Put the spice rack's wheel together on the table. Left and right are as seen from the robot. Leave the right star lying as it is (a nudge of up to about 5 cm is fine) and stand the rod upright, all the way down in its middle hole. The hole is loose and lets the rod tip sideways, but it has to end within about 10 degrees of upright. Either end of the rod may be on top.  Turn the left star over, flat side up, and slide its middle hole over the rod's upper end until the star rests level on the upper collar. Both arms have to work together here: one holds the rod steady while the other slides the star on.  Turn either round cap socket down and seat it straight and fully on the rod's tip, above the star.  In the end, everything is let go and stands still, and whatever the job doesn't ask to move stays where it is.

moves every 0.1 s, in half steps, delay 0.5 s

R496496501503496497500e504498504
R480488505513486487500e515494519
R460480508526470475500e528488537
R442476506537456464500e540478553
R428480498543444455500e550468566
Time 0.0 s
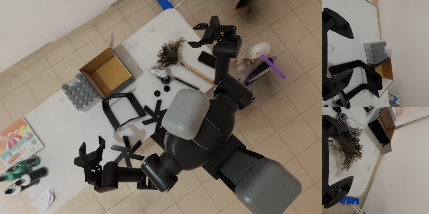C586 R546734384424558531536497593093e597728289 L396735222465557574591501542093e495726167

R421492482549434447500e554458576
R425510467550426440500e559446580
R437536450549420435500e559434580
R458562440545416434500e554426578
R488584433539418431500e550420571
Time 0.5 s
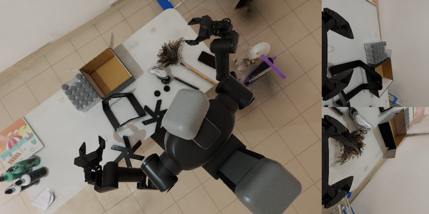C586 R536728385431568526503468595093e604723299 L396735222465557574591501542093e495726167

R521596435532422432500e545416566
R547598437523426435500e536418557
R568592450518436441500e528424546
R575576463512448452500e522434534
R567556474506464463500e515448524
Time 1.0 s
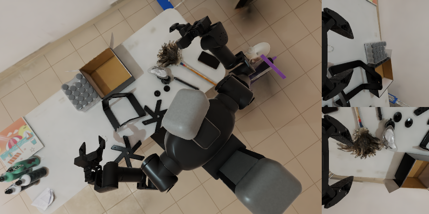C586 R523739372465591521418459540093e618705319 L396735222465557574591501542093e495726167

R547534485503480477500e508470514
R518514493502492490500e503488506
R506504497
hold
hold
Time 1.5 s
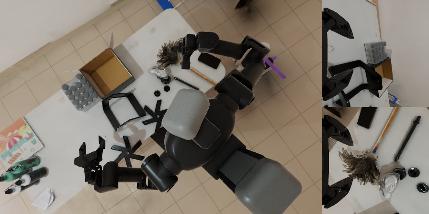C586 R537756362494597524400495495093e624691328 L396735222465557574591501542093e495726167

hold
R496506496500494500500e499500501
R486518483500482500500e493502504
R476534464499466499500e487504507
R472550443497452497500e481506513
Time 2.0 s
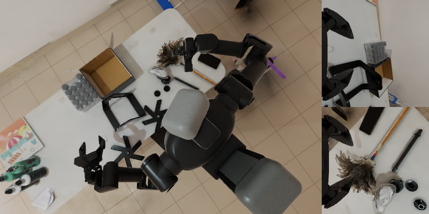C586 R540758362497597524400499491093e624688330 L396735222465557574591501542093e495726167

R477560425494442494500e477506514
R490568409492434491500e476504515
R507570401489432489500e474502517
R529568401486434486500e476502515
R546560410485440484500e477500514
R556550426486450483500e481498513
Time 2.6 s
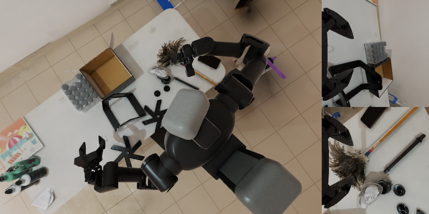C586 R535768350491598520409501458093e622688332 L396735222465557574591501542093e495726167

R551536447489462486500e484498510
R534520469492476491500e491500506
R514508492496490496500e496500501
hold
hold
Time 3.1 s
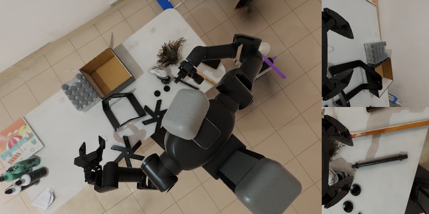C586 R542784326496600504446501416093e617689335 L396735222465557574591501542093e495726167

hold
hold
L503506497499500501500e506498494
L510524490491504503500e519494479
L523548480486508506500e539484459
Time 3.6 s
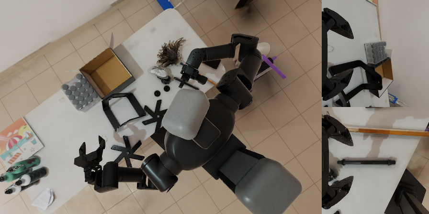C586 R547786323500600500455500410093e615689336 L396735222465557574591501542093e496725166

L536566471483510508500e556474440
L548576464480512508500e567462429
L560576461480514508500e570448423
L564566463486512508500e569438422
L567558463490510507500e566430427
L567544465494508506500e557428436
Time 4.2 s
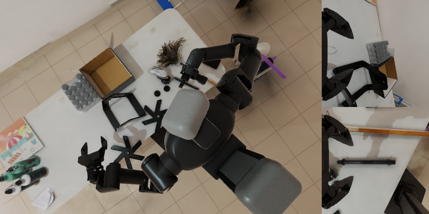C586 R547786323500600500456500410093e615689336 L399742219465561571592509538093e502722159

L561530471497506503500e546432447
L547520476499504501500e532444461
L530512485e519464476
L514508492e507484490
L504504499
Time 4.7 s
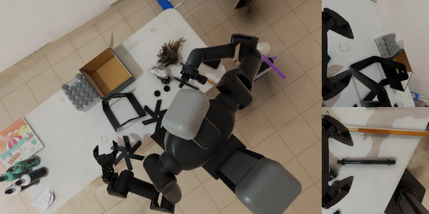C586 R547786323500600500456500410093e615689336 L413755211466564569594521528093e517709143

hold
hold
hold
L500502503e500500500
L500510508503500503500e501500499
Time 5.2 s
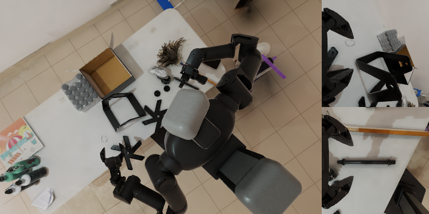C586 R547786323500600500456500410093e615689336 L420758208466564569594522526093e523700136

L500518514508496506500e503498500
L505530520513494504500e507498501
L512538524516492504500e508500503
L517542526518488504500e511500503
L522546523521484504500e511498503
L528548517523478503500e514498503
L537550509524474502500e516496504
L545548498525470500500e517496503
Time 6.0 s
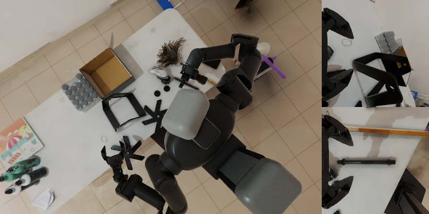C586 R547786323500600500456500410093e615689336 L419762212460556573592525531093e524700136

L551548481524466499500e518496504
L558548465521462496500e518494504
L564546451520460495500e520494503
L571544439517458495500e518494504
L576542426514458492500e518492504
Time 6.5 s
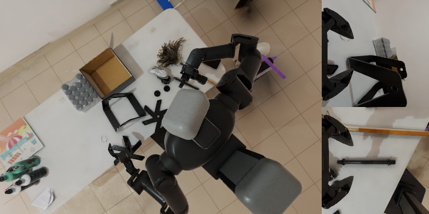C586 R547786323500600500456500410093e615689336 L424771215441537572581521555093e527699137

L580538419511460489500e518492502
L579532415507462490500e517492503
L576528420506464492500e514494503
L572524427504468493500e513496504
L561518440503476492500e511496503
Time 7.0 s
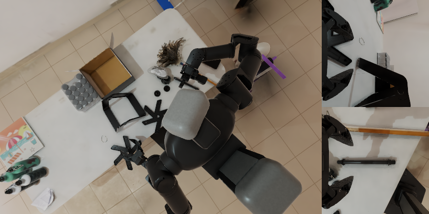C586 R547786323500600500456500410093e615689336 L438779201418526550554508584093e531698138

L547512454501482493500e508494500
L529506472500490497500e506498500
L513504493e501500501
L504502499
hold
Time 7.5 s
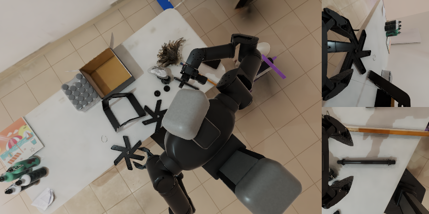C586 R547786323500600500456500410093e615689336 L454784181408530524526501597093e534696138

hold
hold
hold
R506502494500502500492 L500506500500500500491
R511504489500502500492 L500514497500500500491
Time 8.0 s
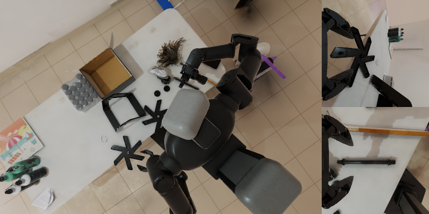C586 R547786322500600500455500411092e615689336 L458785177407531520521500598092e534696138

R514510486500500500478 L499518496500498500482
R511514489500498500481 L500518494500498500486e479518501
R507518493501500499469 L500518497501500499480e475518500
R504520496501500499477 L500520500501502499486
R504522499500500500467 L500518500500500500480
R504522499500500500477 L500518500500500500486
R504516499500500500485 L500512500500500500490e484514504
R503510497499500499494 L500508500e482510498
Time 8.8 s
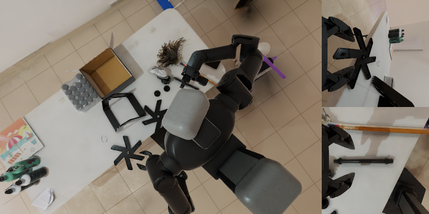C586 R548789320500600500455500411062e616689335 L458789176407531520521500598070e532700140

R503504500500502500464 L500504503500502500460
R500502500500500500465 L499502501500500500460
R501500499500500500475 L499500499500500500460
R500500500500500500486 L497500500500500500467
R500496500500500500486 L497498500500500500467
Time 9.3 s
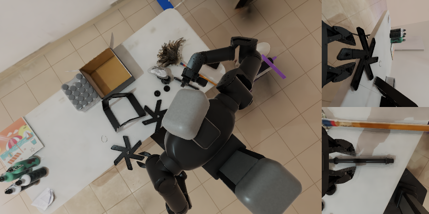C586 R549793320500600500455500410035e616691334 L458792176407531519520500598054e530702141

R501492496501500499486 L500494500500500500467
R500488492 L500488500e487490484
R497486489 L500482500e486486483
R499484487 L501480507
R500482486 L503482506
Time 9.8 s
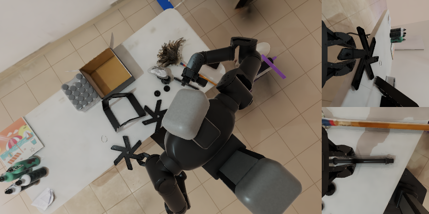C586 R549793320500600499455500411015e616691334 L458792176407531520521500598035e529702140

R499480484 L500482503
R499480484 L499482501
R497478486 L501482501
R499478487 L501480501
R499488493 L499488501
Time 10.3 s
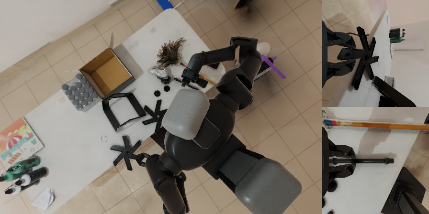C586 R548789317500600500455500411015e616690334 L458789176407531520521500598035e527700138

R500496497 L499494501
hold
hold
hold
hold
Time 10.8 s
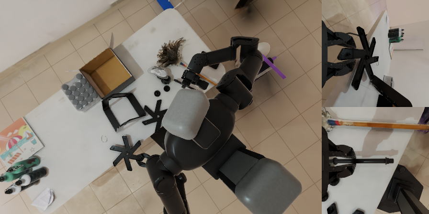C586 R548785314500600500455500411015e617689335 L458785176407531520521500598035e527696135

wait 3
R490476479494504500490 L510482496513510496490
R481452455490510501490 L520464492527518493490
R474456459483516500490 L526466489531520489490
R482474473476522498490 L527476496533520488490
R480486486476526498490 L525478500533520488490
R482486487477524497490 L527480505534518486490e456486484
R483488486482520498490 L525482509528516486490e473480484
R482490487483518500490 L523480509527512488490
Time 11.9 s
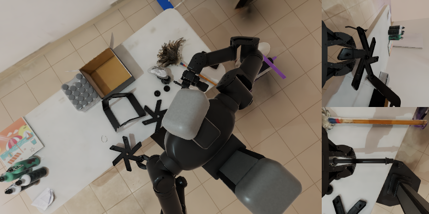C586 R546778306501600492449494414015e617689335 L460779175410530532529483594035e521693131

R486490486483516500490 L516482504524512488490
R486492489484518498490 L515482507524512488490e502464484
R486492486484516498490 L515484507524510488490e519460485
R486492486484516498490 L507480496523506489490
R485492484484516498490 L506482500523508489490
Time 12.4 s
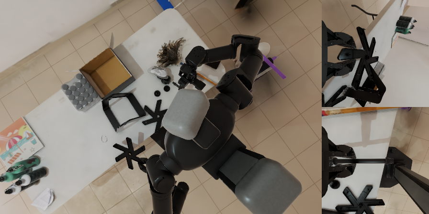C586 R542774302499596473433479428015e616688335 L465774175419527552538456581035e512689127

R485492484484516498490 L508484503521508488490
R485494484483516500490 L508484506521508488490e494474491
R485494484483516500490 L508484506521510488490e494476491
R485494484483516497490 L507484501521508488490
R483492483483516497490 L508484503520508486490
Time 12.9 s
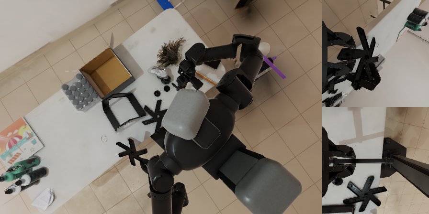C586 R538772298496592461424472442015e617688335 L469770177428523566539435565035e510681123

R479492481482518498490 L513482507523512480490
R475490477479522498490 L514478511526514475490
R473490476476524498490 L515476513526512472490
R476490476476522498490 L515476513526512472490
R476492476477522497490 L517478511524512471490
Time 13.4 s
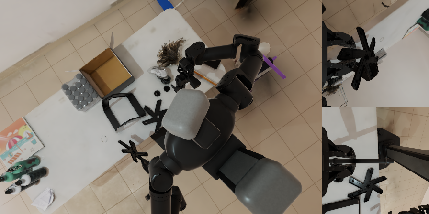C586 R534770294491585448416466458015e617689334 L472766178436518575534419548035e506675121

R473492476477522497490 L515478513524512471490
R473492476476522498490 L517478514524510471490
R475492477476524498490 L515480516522510471490
R475494477477524497490 L515480516522510468490
R473494476477522497490 L515478516523510469490
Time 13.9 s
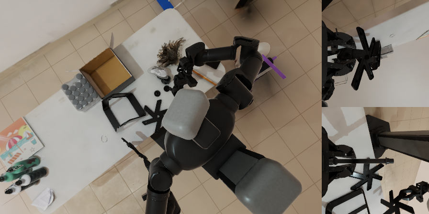C586 R527767288480573434409461485015e618692333 L476760182450513586513403522035e494670121

R473492476476522498490 L517478514522508468490e473496507
R473494476476522498490 L517482514520508466490e479498507
R476496476477524497490 L514480514519508468490
R475496474477524497490 L511480514519506468490
R476496473476522498490 L514480514519506468490
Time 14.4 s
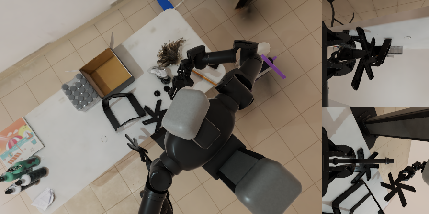C586 R521765282468560427408462510015e619694330 L480755186460507591489401503035e484668122

R473494476476522498490 L514482514517506466490
R476498476475522497490 L513482516517502466490
R475498474475522497490 L514482517517500466490e509506497
R478500474475524497490 L515482516516498468490e517508495
R476500476475524497490 L513484516516496468490
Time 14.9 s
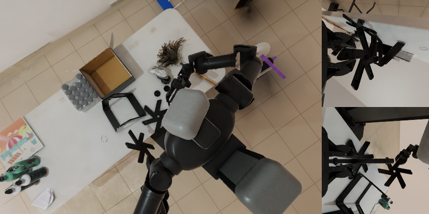C586 R514763277453545424412468536015e620697326 L485750190468502595458410487035e478668124

R479502476475524497490 L513486519519494468490
R476500476475524497490 L513488519523494469490
R483502477477520497490 L513490516522494473490
R485502481482518498490 L508494514517496478490
R486502486483516497490 L510494513516496479490e538522496
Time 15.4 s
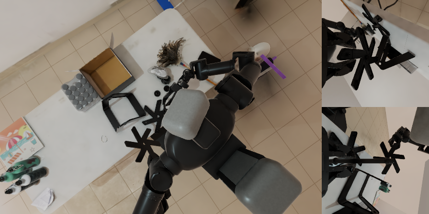C586 R507762271438530427422480559015e621702321 L489745195468497595433430475035e478671125

R486502483482516498490 L508492511516496479490e541522496
R486504486482518498490 L506492511516496479490
R487504484480518497490 L504494513516498479490
R487502484482516498490 L507494513516496476490
R487502484482516498490 L508492511516496476490e534524503
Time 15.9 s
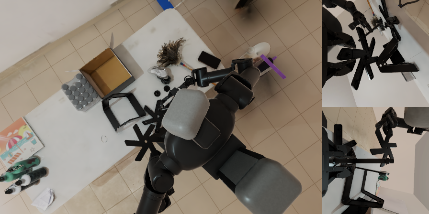C586 R502762267426519435433494574015e623707313 L493742199464489593419454463035e483677124

R489504486480518497490 L508492511516498476490e538524502
R489504486480518497490 L504494513516496479490
R486506483477522497490 L505490520517498480490
R485508484473526498490 L512486527519502479490
R492508486482516498490 L510492518510502487490
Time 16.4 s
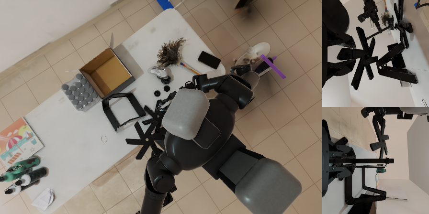C586 R498762264417511445445507583015e623711306 L495739202459484590413478456035e490683125

R496508490489510497490 L507494516506504497490
R494504497490512498490 L507490518504504501490
R496504493489512500490 L504488521506504503490e507504501
R497504494492506500490 L501494513
R497504497493506499490 L498496510503502500490
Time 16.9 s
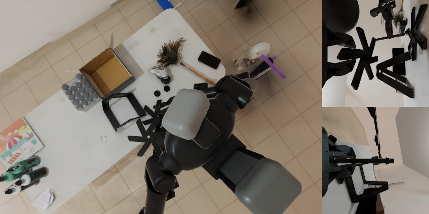C586 R495763261409503459461524589015e623715296 L497736207457479588410499456035e495688126

R497502497493506499490 L501496510
R499502496493506499490 L500494511503502500490
R497502497494506500490 L500496508
R497502497494506500490 L498496510504502501490
R497504497494506500490 L500496511
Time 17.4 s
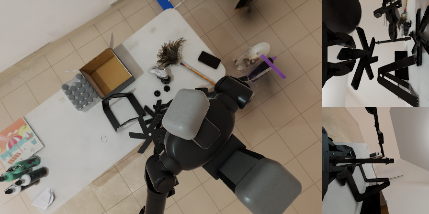C586 R494764261406501465467530590015e623716292 L498734210460476588409499459035e495689127

R499504496494506500490 L500496508501502501490
R500502497 L501498504
hold
hold
hold
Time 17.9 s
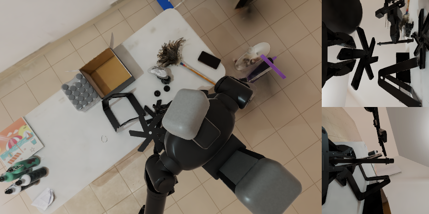C586 R494765260405500470472535590015e623717289 L499733213463473589408499461035e495690127

R501516501 L501500510503500497490
R504530499500500497490 L505500520504502493490
R503530497 L507502524506500492490
R500516500 L510502524506500492490
R497510500 L510502524504500493490e493520513
R497508500 L508502523504502493490e489518514
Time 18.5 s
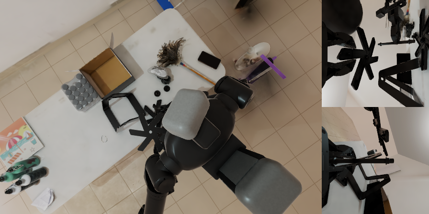C586 R494765260404499472473536589015e622718287 L499733214463473589408499461035e494691128

R497504503 L510500524506502492490
R497504506 L510502524504502490490
R496504507 L510504524503502492490
R496504507 L508504523504502493490
R499502501510498504490 L508502523506500492490
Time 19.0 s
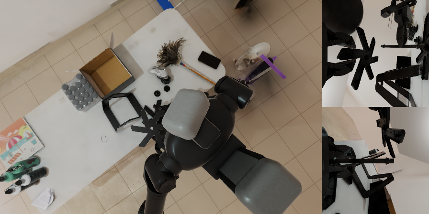C586 R494771260404501471474536590015e621719286 L501733220462471588408507462035e495695130

R500498494518498507490 L510504524506500492490e496524518
R502500487527500507490 L510504524504502493490e491524520
R503500480531502509490 L508504526504502493490
R506504477530502510490 L510506524504502493490
R507506479528500509490 L511504526506500492490
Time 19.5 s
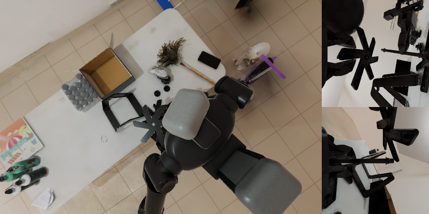C586 R494771260404501470472534590015e620719286 L503733226461471587408515464035e495700133

R506508486520500506490 L508504523504500493490
R503504494511502503490 L508504520504502493490e493518518
R501506496507502501490 L506504514503502494490e489516517
L504502510
L503504506
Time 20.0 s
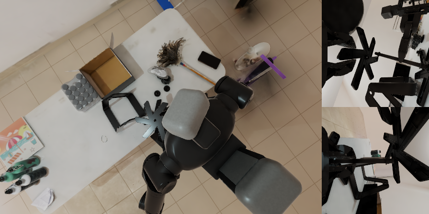C586 R496771255404500471471507595015e619720283 L505734232460470586409522466035e495705137

L503504509500500497490
L504504510
L504502510503500497490
L504504510e490514515
L501502507e487510513
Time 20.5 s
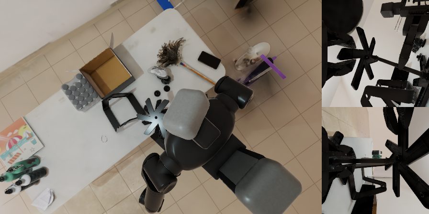C586 R496772253404500471471501596015e619721282 L506734235460469586409527467035e495708140

L504500504
hold
hold
hold
L499508499
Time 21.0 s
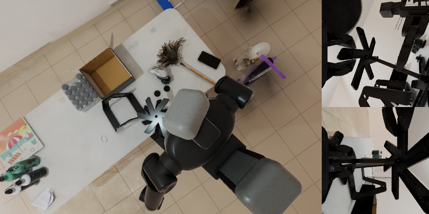C586 R496772253404500471471501596015e618721282 L507735237459469586410529467035e495710142

L499516496
L499514499
L499510501
L501506501
L504504501
L504504501e491506508
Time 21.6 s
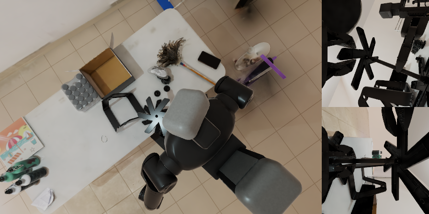C586 R496772253404500471471501596015e618721282 L507736237459469586410529468035e494711143

L504506501500498503490e489506508
L506506503497500511490
L506508503493500515490
L501510501491500523490
L501510499491500525490
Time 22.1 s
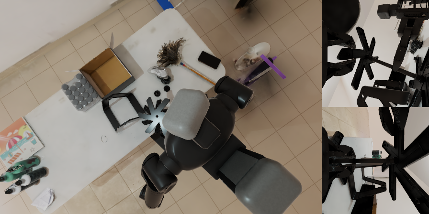C586 R496772253404500471471501596015e618721282 L508738237458469586410529467035e495712144

L500512500493502524490
L499514499493502518490
L499512499494500514490
L500508497497500508490
L499508499
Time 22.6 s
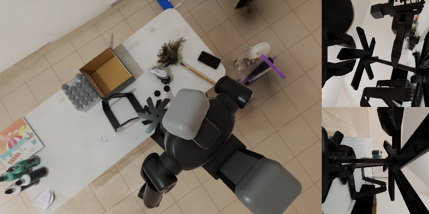C586 R496772253404500471471501596015e618721282 L509740238463468587407512465035e493711144

L499510499499500504490
L500510500497500506490
L499512501
L500510500
L499504501
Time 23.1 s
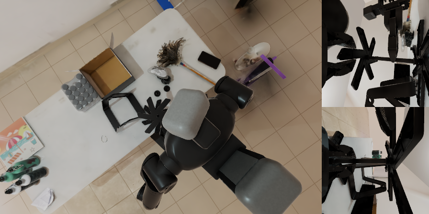C586 R496772253404500471471501596015e618721282 L509743238467467589406501466035e491711143

hold
hold
hold
L499500499499500501540
L499500499499500501540
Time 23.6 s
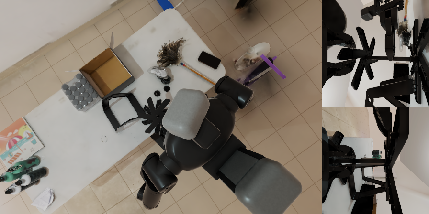C586 R496772253404500471471501596015e618721282 L509744238468468589406499466035e491711144

R500500500501500499540 L500498497500500500540
R500500500501500499540 L501496496500500500539
R510494502500498503536 L503488492500500500525
R517488500499498504518 L504480487501500501515
R524500505501494499507 L504476487501500501506
R525498506501490499500 L503476489
R523494512503484497500 L503474492497502506500
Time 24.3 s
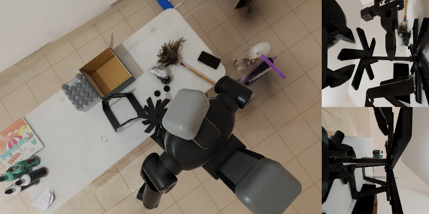C586 R496773254404502472472500596038e619720282 L508744237468468589406498466078e491710143

R520492512503478497500 L504474493496504510500
R517488514503474497500 L501474493494504517500
R515488513503474497500 L501474496493506521500
R513484513503476497500 L500472500491510525500
R511482511503476497500 L499472501491510528500
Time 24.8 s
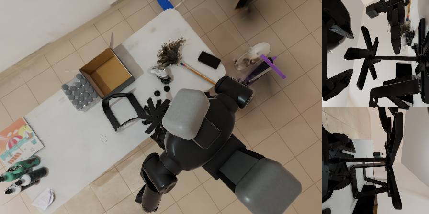C586 R502773256407503463463500593055e621718288 L510738235470467590406495467093e489705139

R510480510503476497500 L499472501491510531500
R508480511503476497500 L501472501493512532500
R513478510504472496500 L499472504493512532500
R514478511504472496500 L497472506493512532500
R506482506503484500500 L500480503497508520500
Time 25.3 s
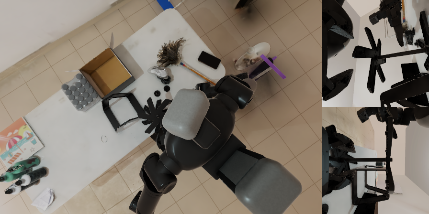C586 R506772260416508446446500584055e622714300 L510733235481469593407476473093e482697135

R500492497501494501500 L501490499500504506500
R500496492 L503498500
R500496494
R500496494
R501496493
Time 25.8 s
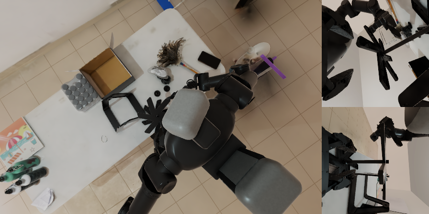C586 R509768264429513431430500572055e621711309 L509727236498471596414451483093e472687133

R500496494
R500498497
hold
hold
hold
R497504497503496500500e494502503
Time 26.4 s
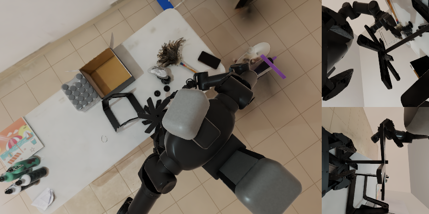C586 R509768263429512430430500571055e620711310 L510727236498471596414451484093e471686133

R493516493510486496500e483504511
R486530491520474492500e467508524
R479540501530466490500e449508536
R473548518538462488500e436506546
R471554545545460484500e426500553
R467546575551462481500e420494556
R461534603553468479500e419484557
R456516618553476479500e422476554
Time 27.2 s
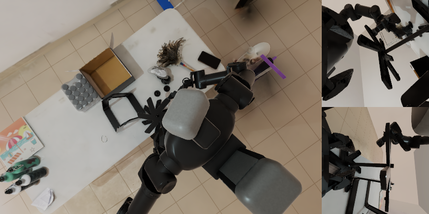C586 R508775261444526422418497557055e614711315 L510727236498471596414451484093e471686133

R458500623550484482500e430472549
R461484611541490485500e443470542
R469482589531496489500e456474532
R480484554520498495500e473484518
R491492520509498497500e490494507
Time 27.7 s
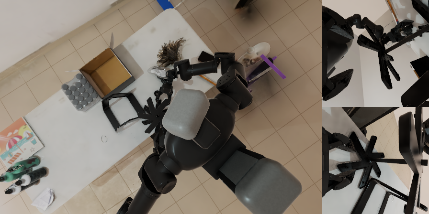C586 R502788281478569431404497528055e597710327 L510727236498471596414451484093e471686133

hold
hold
hold
hold
R503510497 L500490503498504516500
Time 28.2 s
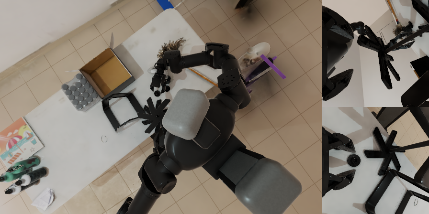C586 R496784299488585449403500523055e587705334 L510727236498471596414451484093e470686133

R504518493 L500482506495510530500
R503524489 L497474506495512535500
R503524489 L499472504495512535500
R501524493499500501479 L500472506498512535500
R501524496499500501479 L501472507498514535500
R503520497499500499483 L500474508498514535500
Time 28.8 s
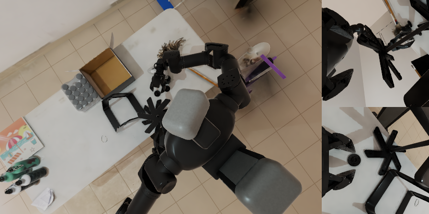C586 R496786299488585449403500523055e586705334 L510726237504473596419442487093e466682134

R503512497499500499493 L500474508498514535500
R501504499500500500464 L498478510500512534500
R501502499500500500465 L500478511500512531500
R500500497500500500475 L498480513501510530500
R501500499500500500481 L497480514502512531500
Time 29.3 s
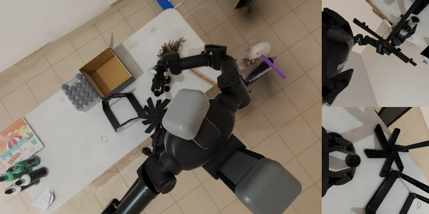C586 R496791298488585448403500523037e585707332 L509719238522480596442419497093e453667139

R501494499500500500481 L496482516502512531500
R501486499500500500481 L494482517502510531500
R501480501 L498490510503506517500
R500480503 L500496503
R497482506
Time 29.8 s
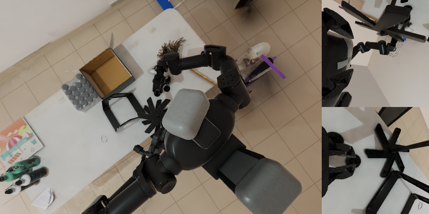C586 R496792298488585448403500523020e585707332 L509715242536489593468405501093e443655149

R497488503
R496488504
R499488504
R497486506
R499486504
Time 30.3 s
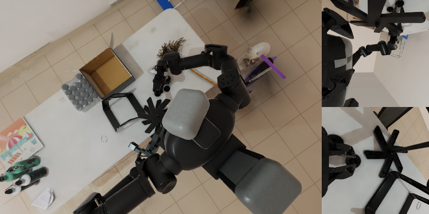C586 R497788297488585448403500522020e586706333 L508712244542493591480402501093e440648154

R497486503
R497490503
R497494503
R499496504
R497496503
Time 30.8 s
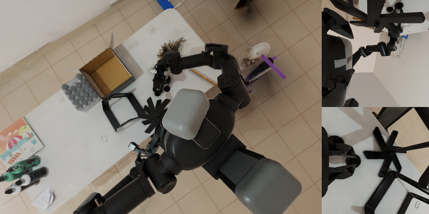C586 R497786298488585448403500522020e587705333 L508713244542493591481402501093e440648153

R497496503
hold
hold
hold
hold
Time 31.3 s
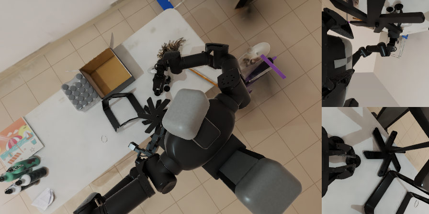C586 R497785298488585448403500523020e587705334 L508713244542493591481402501093e440648153

R493498499500500503490e501502499
R470492495501500516490e501504496
R441482491502498531490e503510492
R421466485502496542490e503514486
R401446479501496555490e504518482
R393424473499496565490e507520479
R397402469498496569490e507524476
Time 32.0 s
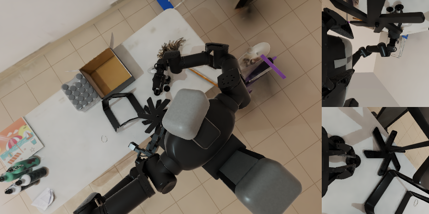C586 R494784298484585449403495523020e587706333 L508713244542493591481402501093e440648153

R410382465496496574490e510524473
R427362460494494576490e510524470
R455350454489492575490e512526469
R482346456488492573490e515524466
R512354458487490569490e516522468
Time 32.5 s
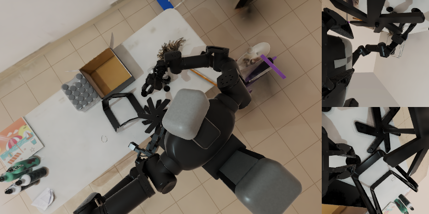C586 R468767293446566448418446518020e588709329 L508713244542493591481402501093e440648153

R537364458484488563490e516520468
R554382467484488555490e517518469
R563404472484488546490e517516472
R565422478484490538490e514514475
R560444484487490530490e514510478
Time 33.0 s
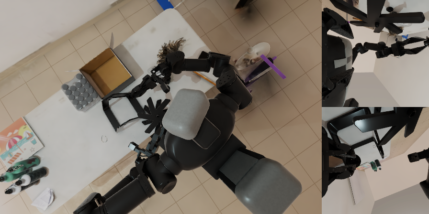C586 R459727281422513439469407520020e591715322 L508713244542493591481402501093e440648153

R548462486490492521490e509508483
R527480496494496511490e506504489
R511494497e506502494
hold
hold
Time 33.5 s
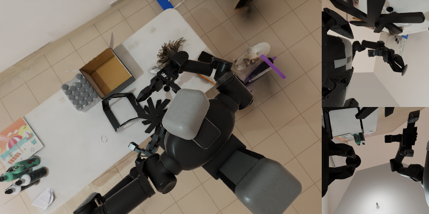C586 R474702273433473431506405532020e594718316 L508713244542493591481402501093e440648153

hold
hold
L497498503503500503500e503500497
L486494511513502510500e509508486
L470492521525504517500e519522471
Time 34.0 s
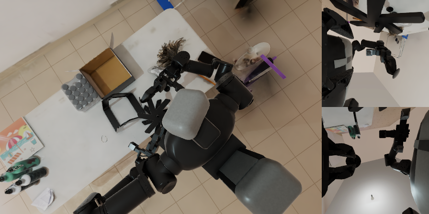C586 R478699273435468431510407534020e595719315 L508713244542493591481402501093e440649152

L453488532535506524500e526540461
L439486543542506532500e530556459
L429484553545506537500e529572466
L423484561546506539500e524584482
L419480568543506539500e516592499
L419476571539504537500e507590516
L421470571534502534500e501580527
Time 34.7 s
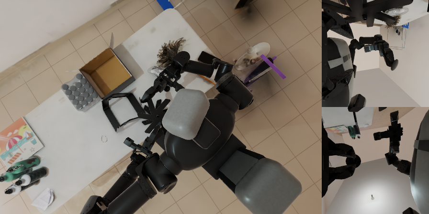C586 R478699273435468431510407534020e595719315 L501710249548479585496402479093e444656148

L433470566528500529500e497566534
L447472552521500521500e494548534
L467480532511500511500e495528524
L484490515504500504500e498512510
L497498503
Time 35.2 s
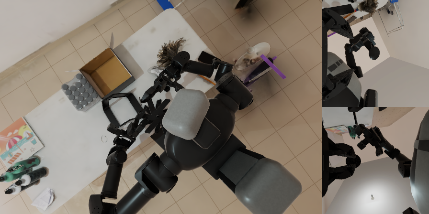C586 R478699273435468431510407534021e595719315 L483706265562470572523419446093e448675146

hold
hold
hold
L504494504500500500493
L508488509500500500493
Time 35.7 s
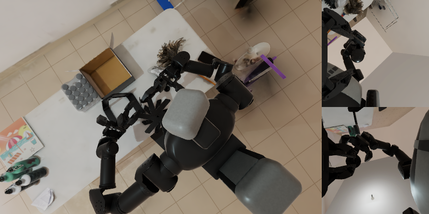C586 R478699272435468431510407534021e595719315 L475702272565469569530427439093e447683151

L511484511501500499484
L513484513503500500486
L513484513500498500479
L513482513500498500485
L508488506500500500460
L501494501501500499460
L500498500500500500460
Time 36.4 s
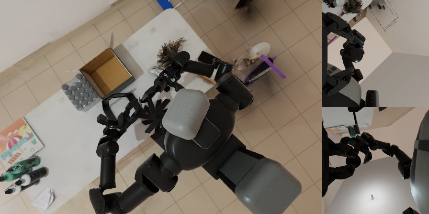C586 R478699272435468431510407534021e595719315 L477700274565469569531427439080e447684151

L500498500500500500460
L501498501500500500460
L501498501500500500460
hold
hold
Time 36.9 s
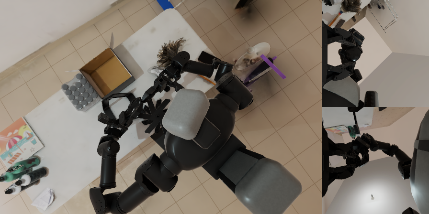C586 R478699272435468431510407534021e595719315 L478698275565469570531427439050e447684152

hold
hold
R500502500500500500521
R500502500500500500521
R500502500500500500518
R501500501500500500507
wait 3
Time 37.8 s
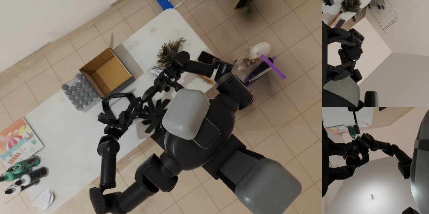C586 R478699272435468431510407534033e595719315 L479697275565469570531427439050e447684152

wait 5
R500504508499504499500e506502494
R504518530496510496500e519508479
R511542557492520491500e537512458
R522572582486530486500e556514437
R543598601485538479500e570510420
R567622611485544473500e582502409
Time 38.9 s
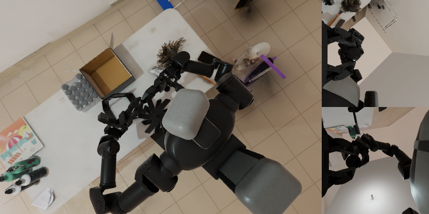C586 R478699273435468432510407534039e597720312 L478698275565469570531427439050e447684152

R595638611485546467500e587490403
R622644599486544463500e586478405
R638640581488540462500e580468413
R638620561490534465500e567464426
R617590542493526470500e550466443
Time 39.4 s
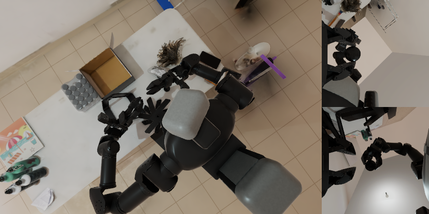C586 R489721296413474458507410542039e611720296 L478697275565469570531427439050e447684152

R576554523496516482500e530478465
R532524507499506493500e510492487
R507506501
hold
hold
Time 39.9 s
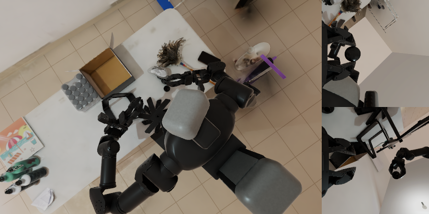C586 R517748312401497486496413549039e626716280 L478697275565469570531427439050e447684152

hold
L501502499501502501490e500502503
L506506500507502507490e499506507
L513512502514504517490e494512514
L521520499520510526490e491516523
L528526497524514533490e488518531
L540532495528520537490e484516538
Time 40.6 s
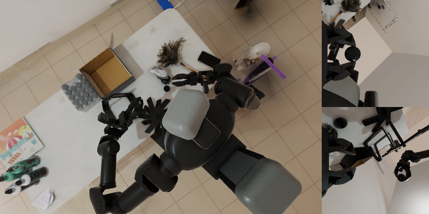C586 R521751313401500488494413550039e629713277 L478698275565469569531428439050e447684152

L548540486529526541490e481514544
L553552479531532546490e478512549
L554560469532538547490e478508552
L550570462529544547490e475504555
L540576455524546547490e477498553
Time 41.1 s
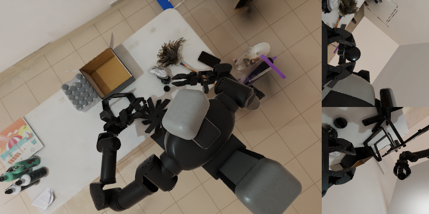C586 R521751313401500488494413550039e629713277 L485704274579476557540449423050e445687158

L526578449521544544490e478492546
L512572449518542541490e480488542
L502566453512536535490e484488535
L496548465508528526490e488490528
L496530479506518514490e493494518
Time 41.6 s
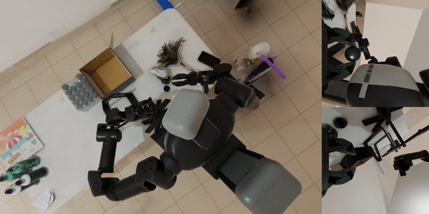C586 R521751313401500488494413550039e629713277 L498721265598504521522487403050e440688169

L499512493503508506490e496498510
L499504499
hold
hold
hold
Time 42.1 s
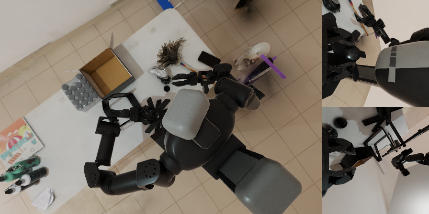C586 R521751313401500488494413550039e629713277 L499735255596529496495500400050e436686177

hold
L500504497
L500508497
L500510497
L501510496
L503510497
L504508499
L506506500
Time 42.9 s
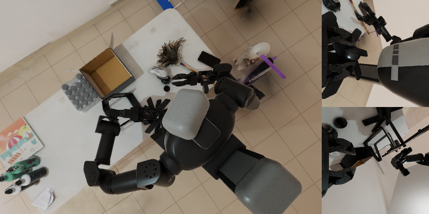C586 R521751313401500488494413550039e629713277 L498736254595530495494501400050e436686178

L507504499
L507502501
L508500503
L507500499
L506500492
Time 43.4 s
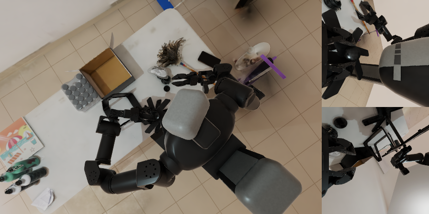C586 R521751313401500488494413550039e629713277 L499738254595530495494500400050e436687179

L504502493500500503490
L506502497
L504502501501500510490
L503504503501500518490
L501502501503500525490
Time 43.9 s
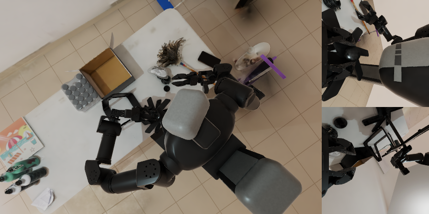C586 R521751313401500488494413550039e629713277 L500738254595530495494500400050e436687178

L501502499502500531490
L500502497502500534490
L497502497501500535490
L497504497501500535490
L499506499504500535490
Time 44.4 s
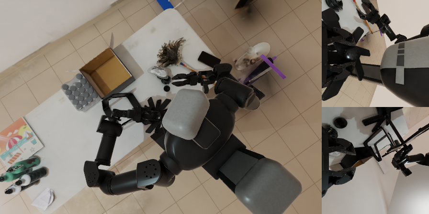C586 R521751313401500488494413550039e629713277 L501739254590543495494501400050e435683177

L500504500504500524490
L501504499501500516490
L499508499500500508490
L501504499
hold
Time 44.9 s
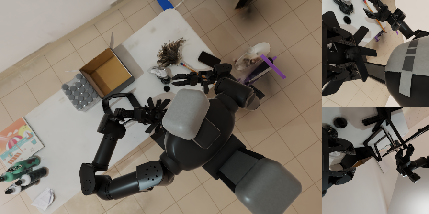C586 R521751313401500488494413550039e629713277 L500741254574567496495500400050e433678174

hold
hold
hold
L501500501500500500527
L500500500500500500527
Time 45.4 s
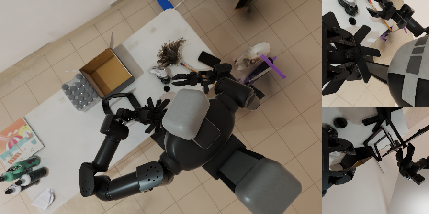C586 R521751313401500488494413550039e629713277 L500742254569572496494500400050e433676174

L500498500500500500529
L497496500500500500517
L494486500500500500508
L492478500
L487474501
L489474500
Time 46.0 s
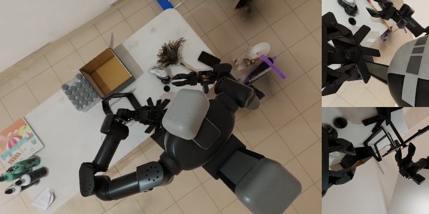C586 R521751313401500488494413550039e629713277 L500742254569572496494501400073e433676174

L490474501
L490474501
L490474501
L489474500
L494482500
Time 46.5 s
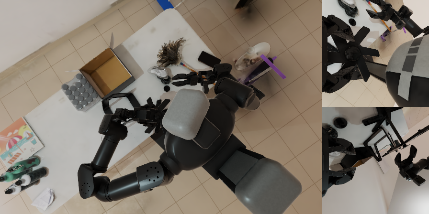C586 R521751313401500488494413550039e629713277 L498738254569572496494500400080e433675174

L497492500
hold
hold
hold
hold
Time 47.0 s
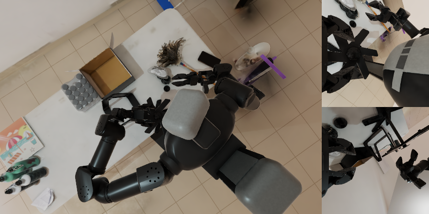C586 R521751313401500488494413550039e629713277 L496733254569572496494501400080e432673173

hold
hold
hold
hold
hold
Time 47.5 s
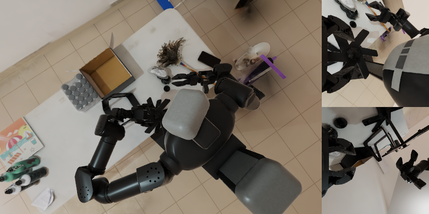C586 R521751313401500488494413550039e629713277 L496732254569572496494501400080e432672173

hold
hold
hold
hold
hold
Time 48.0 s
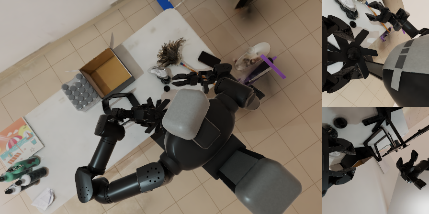C586 R521751313401500488494413550039e629713277 L496732254569572496494501400080e432672173

done
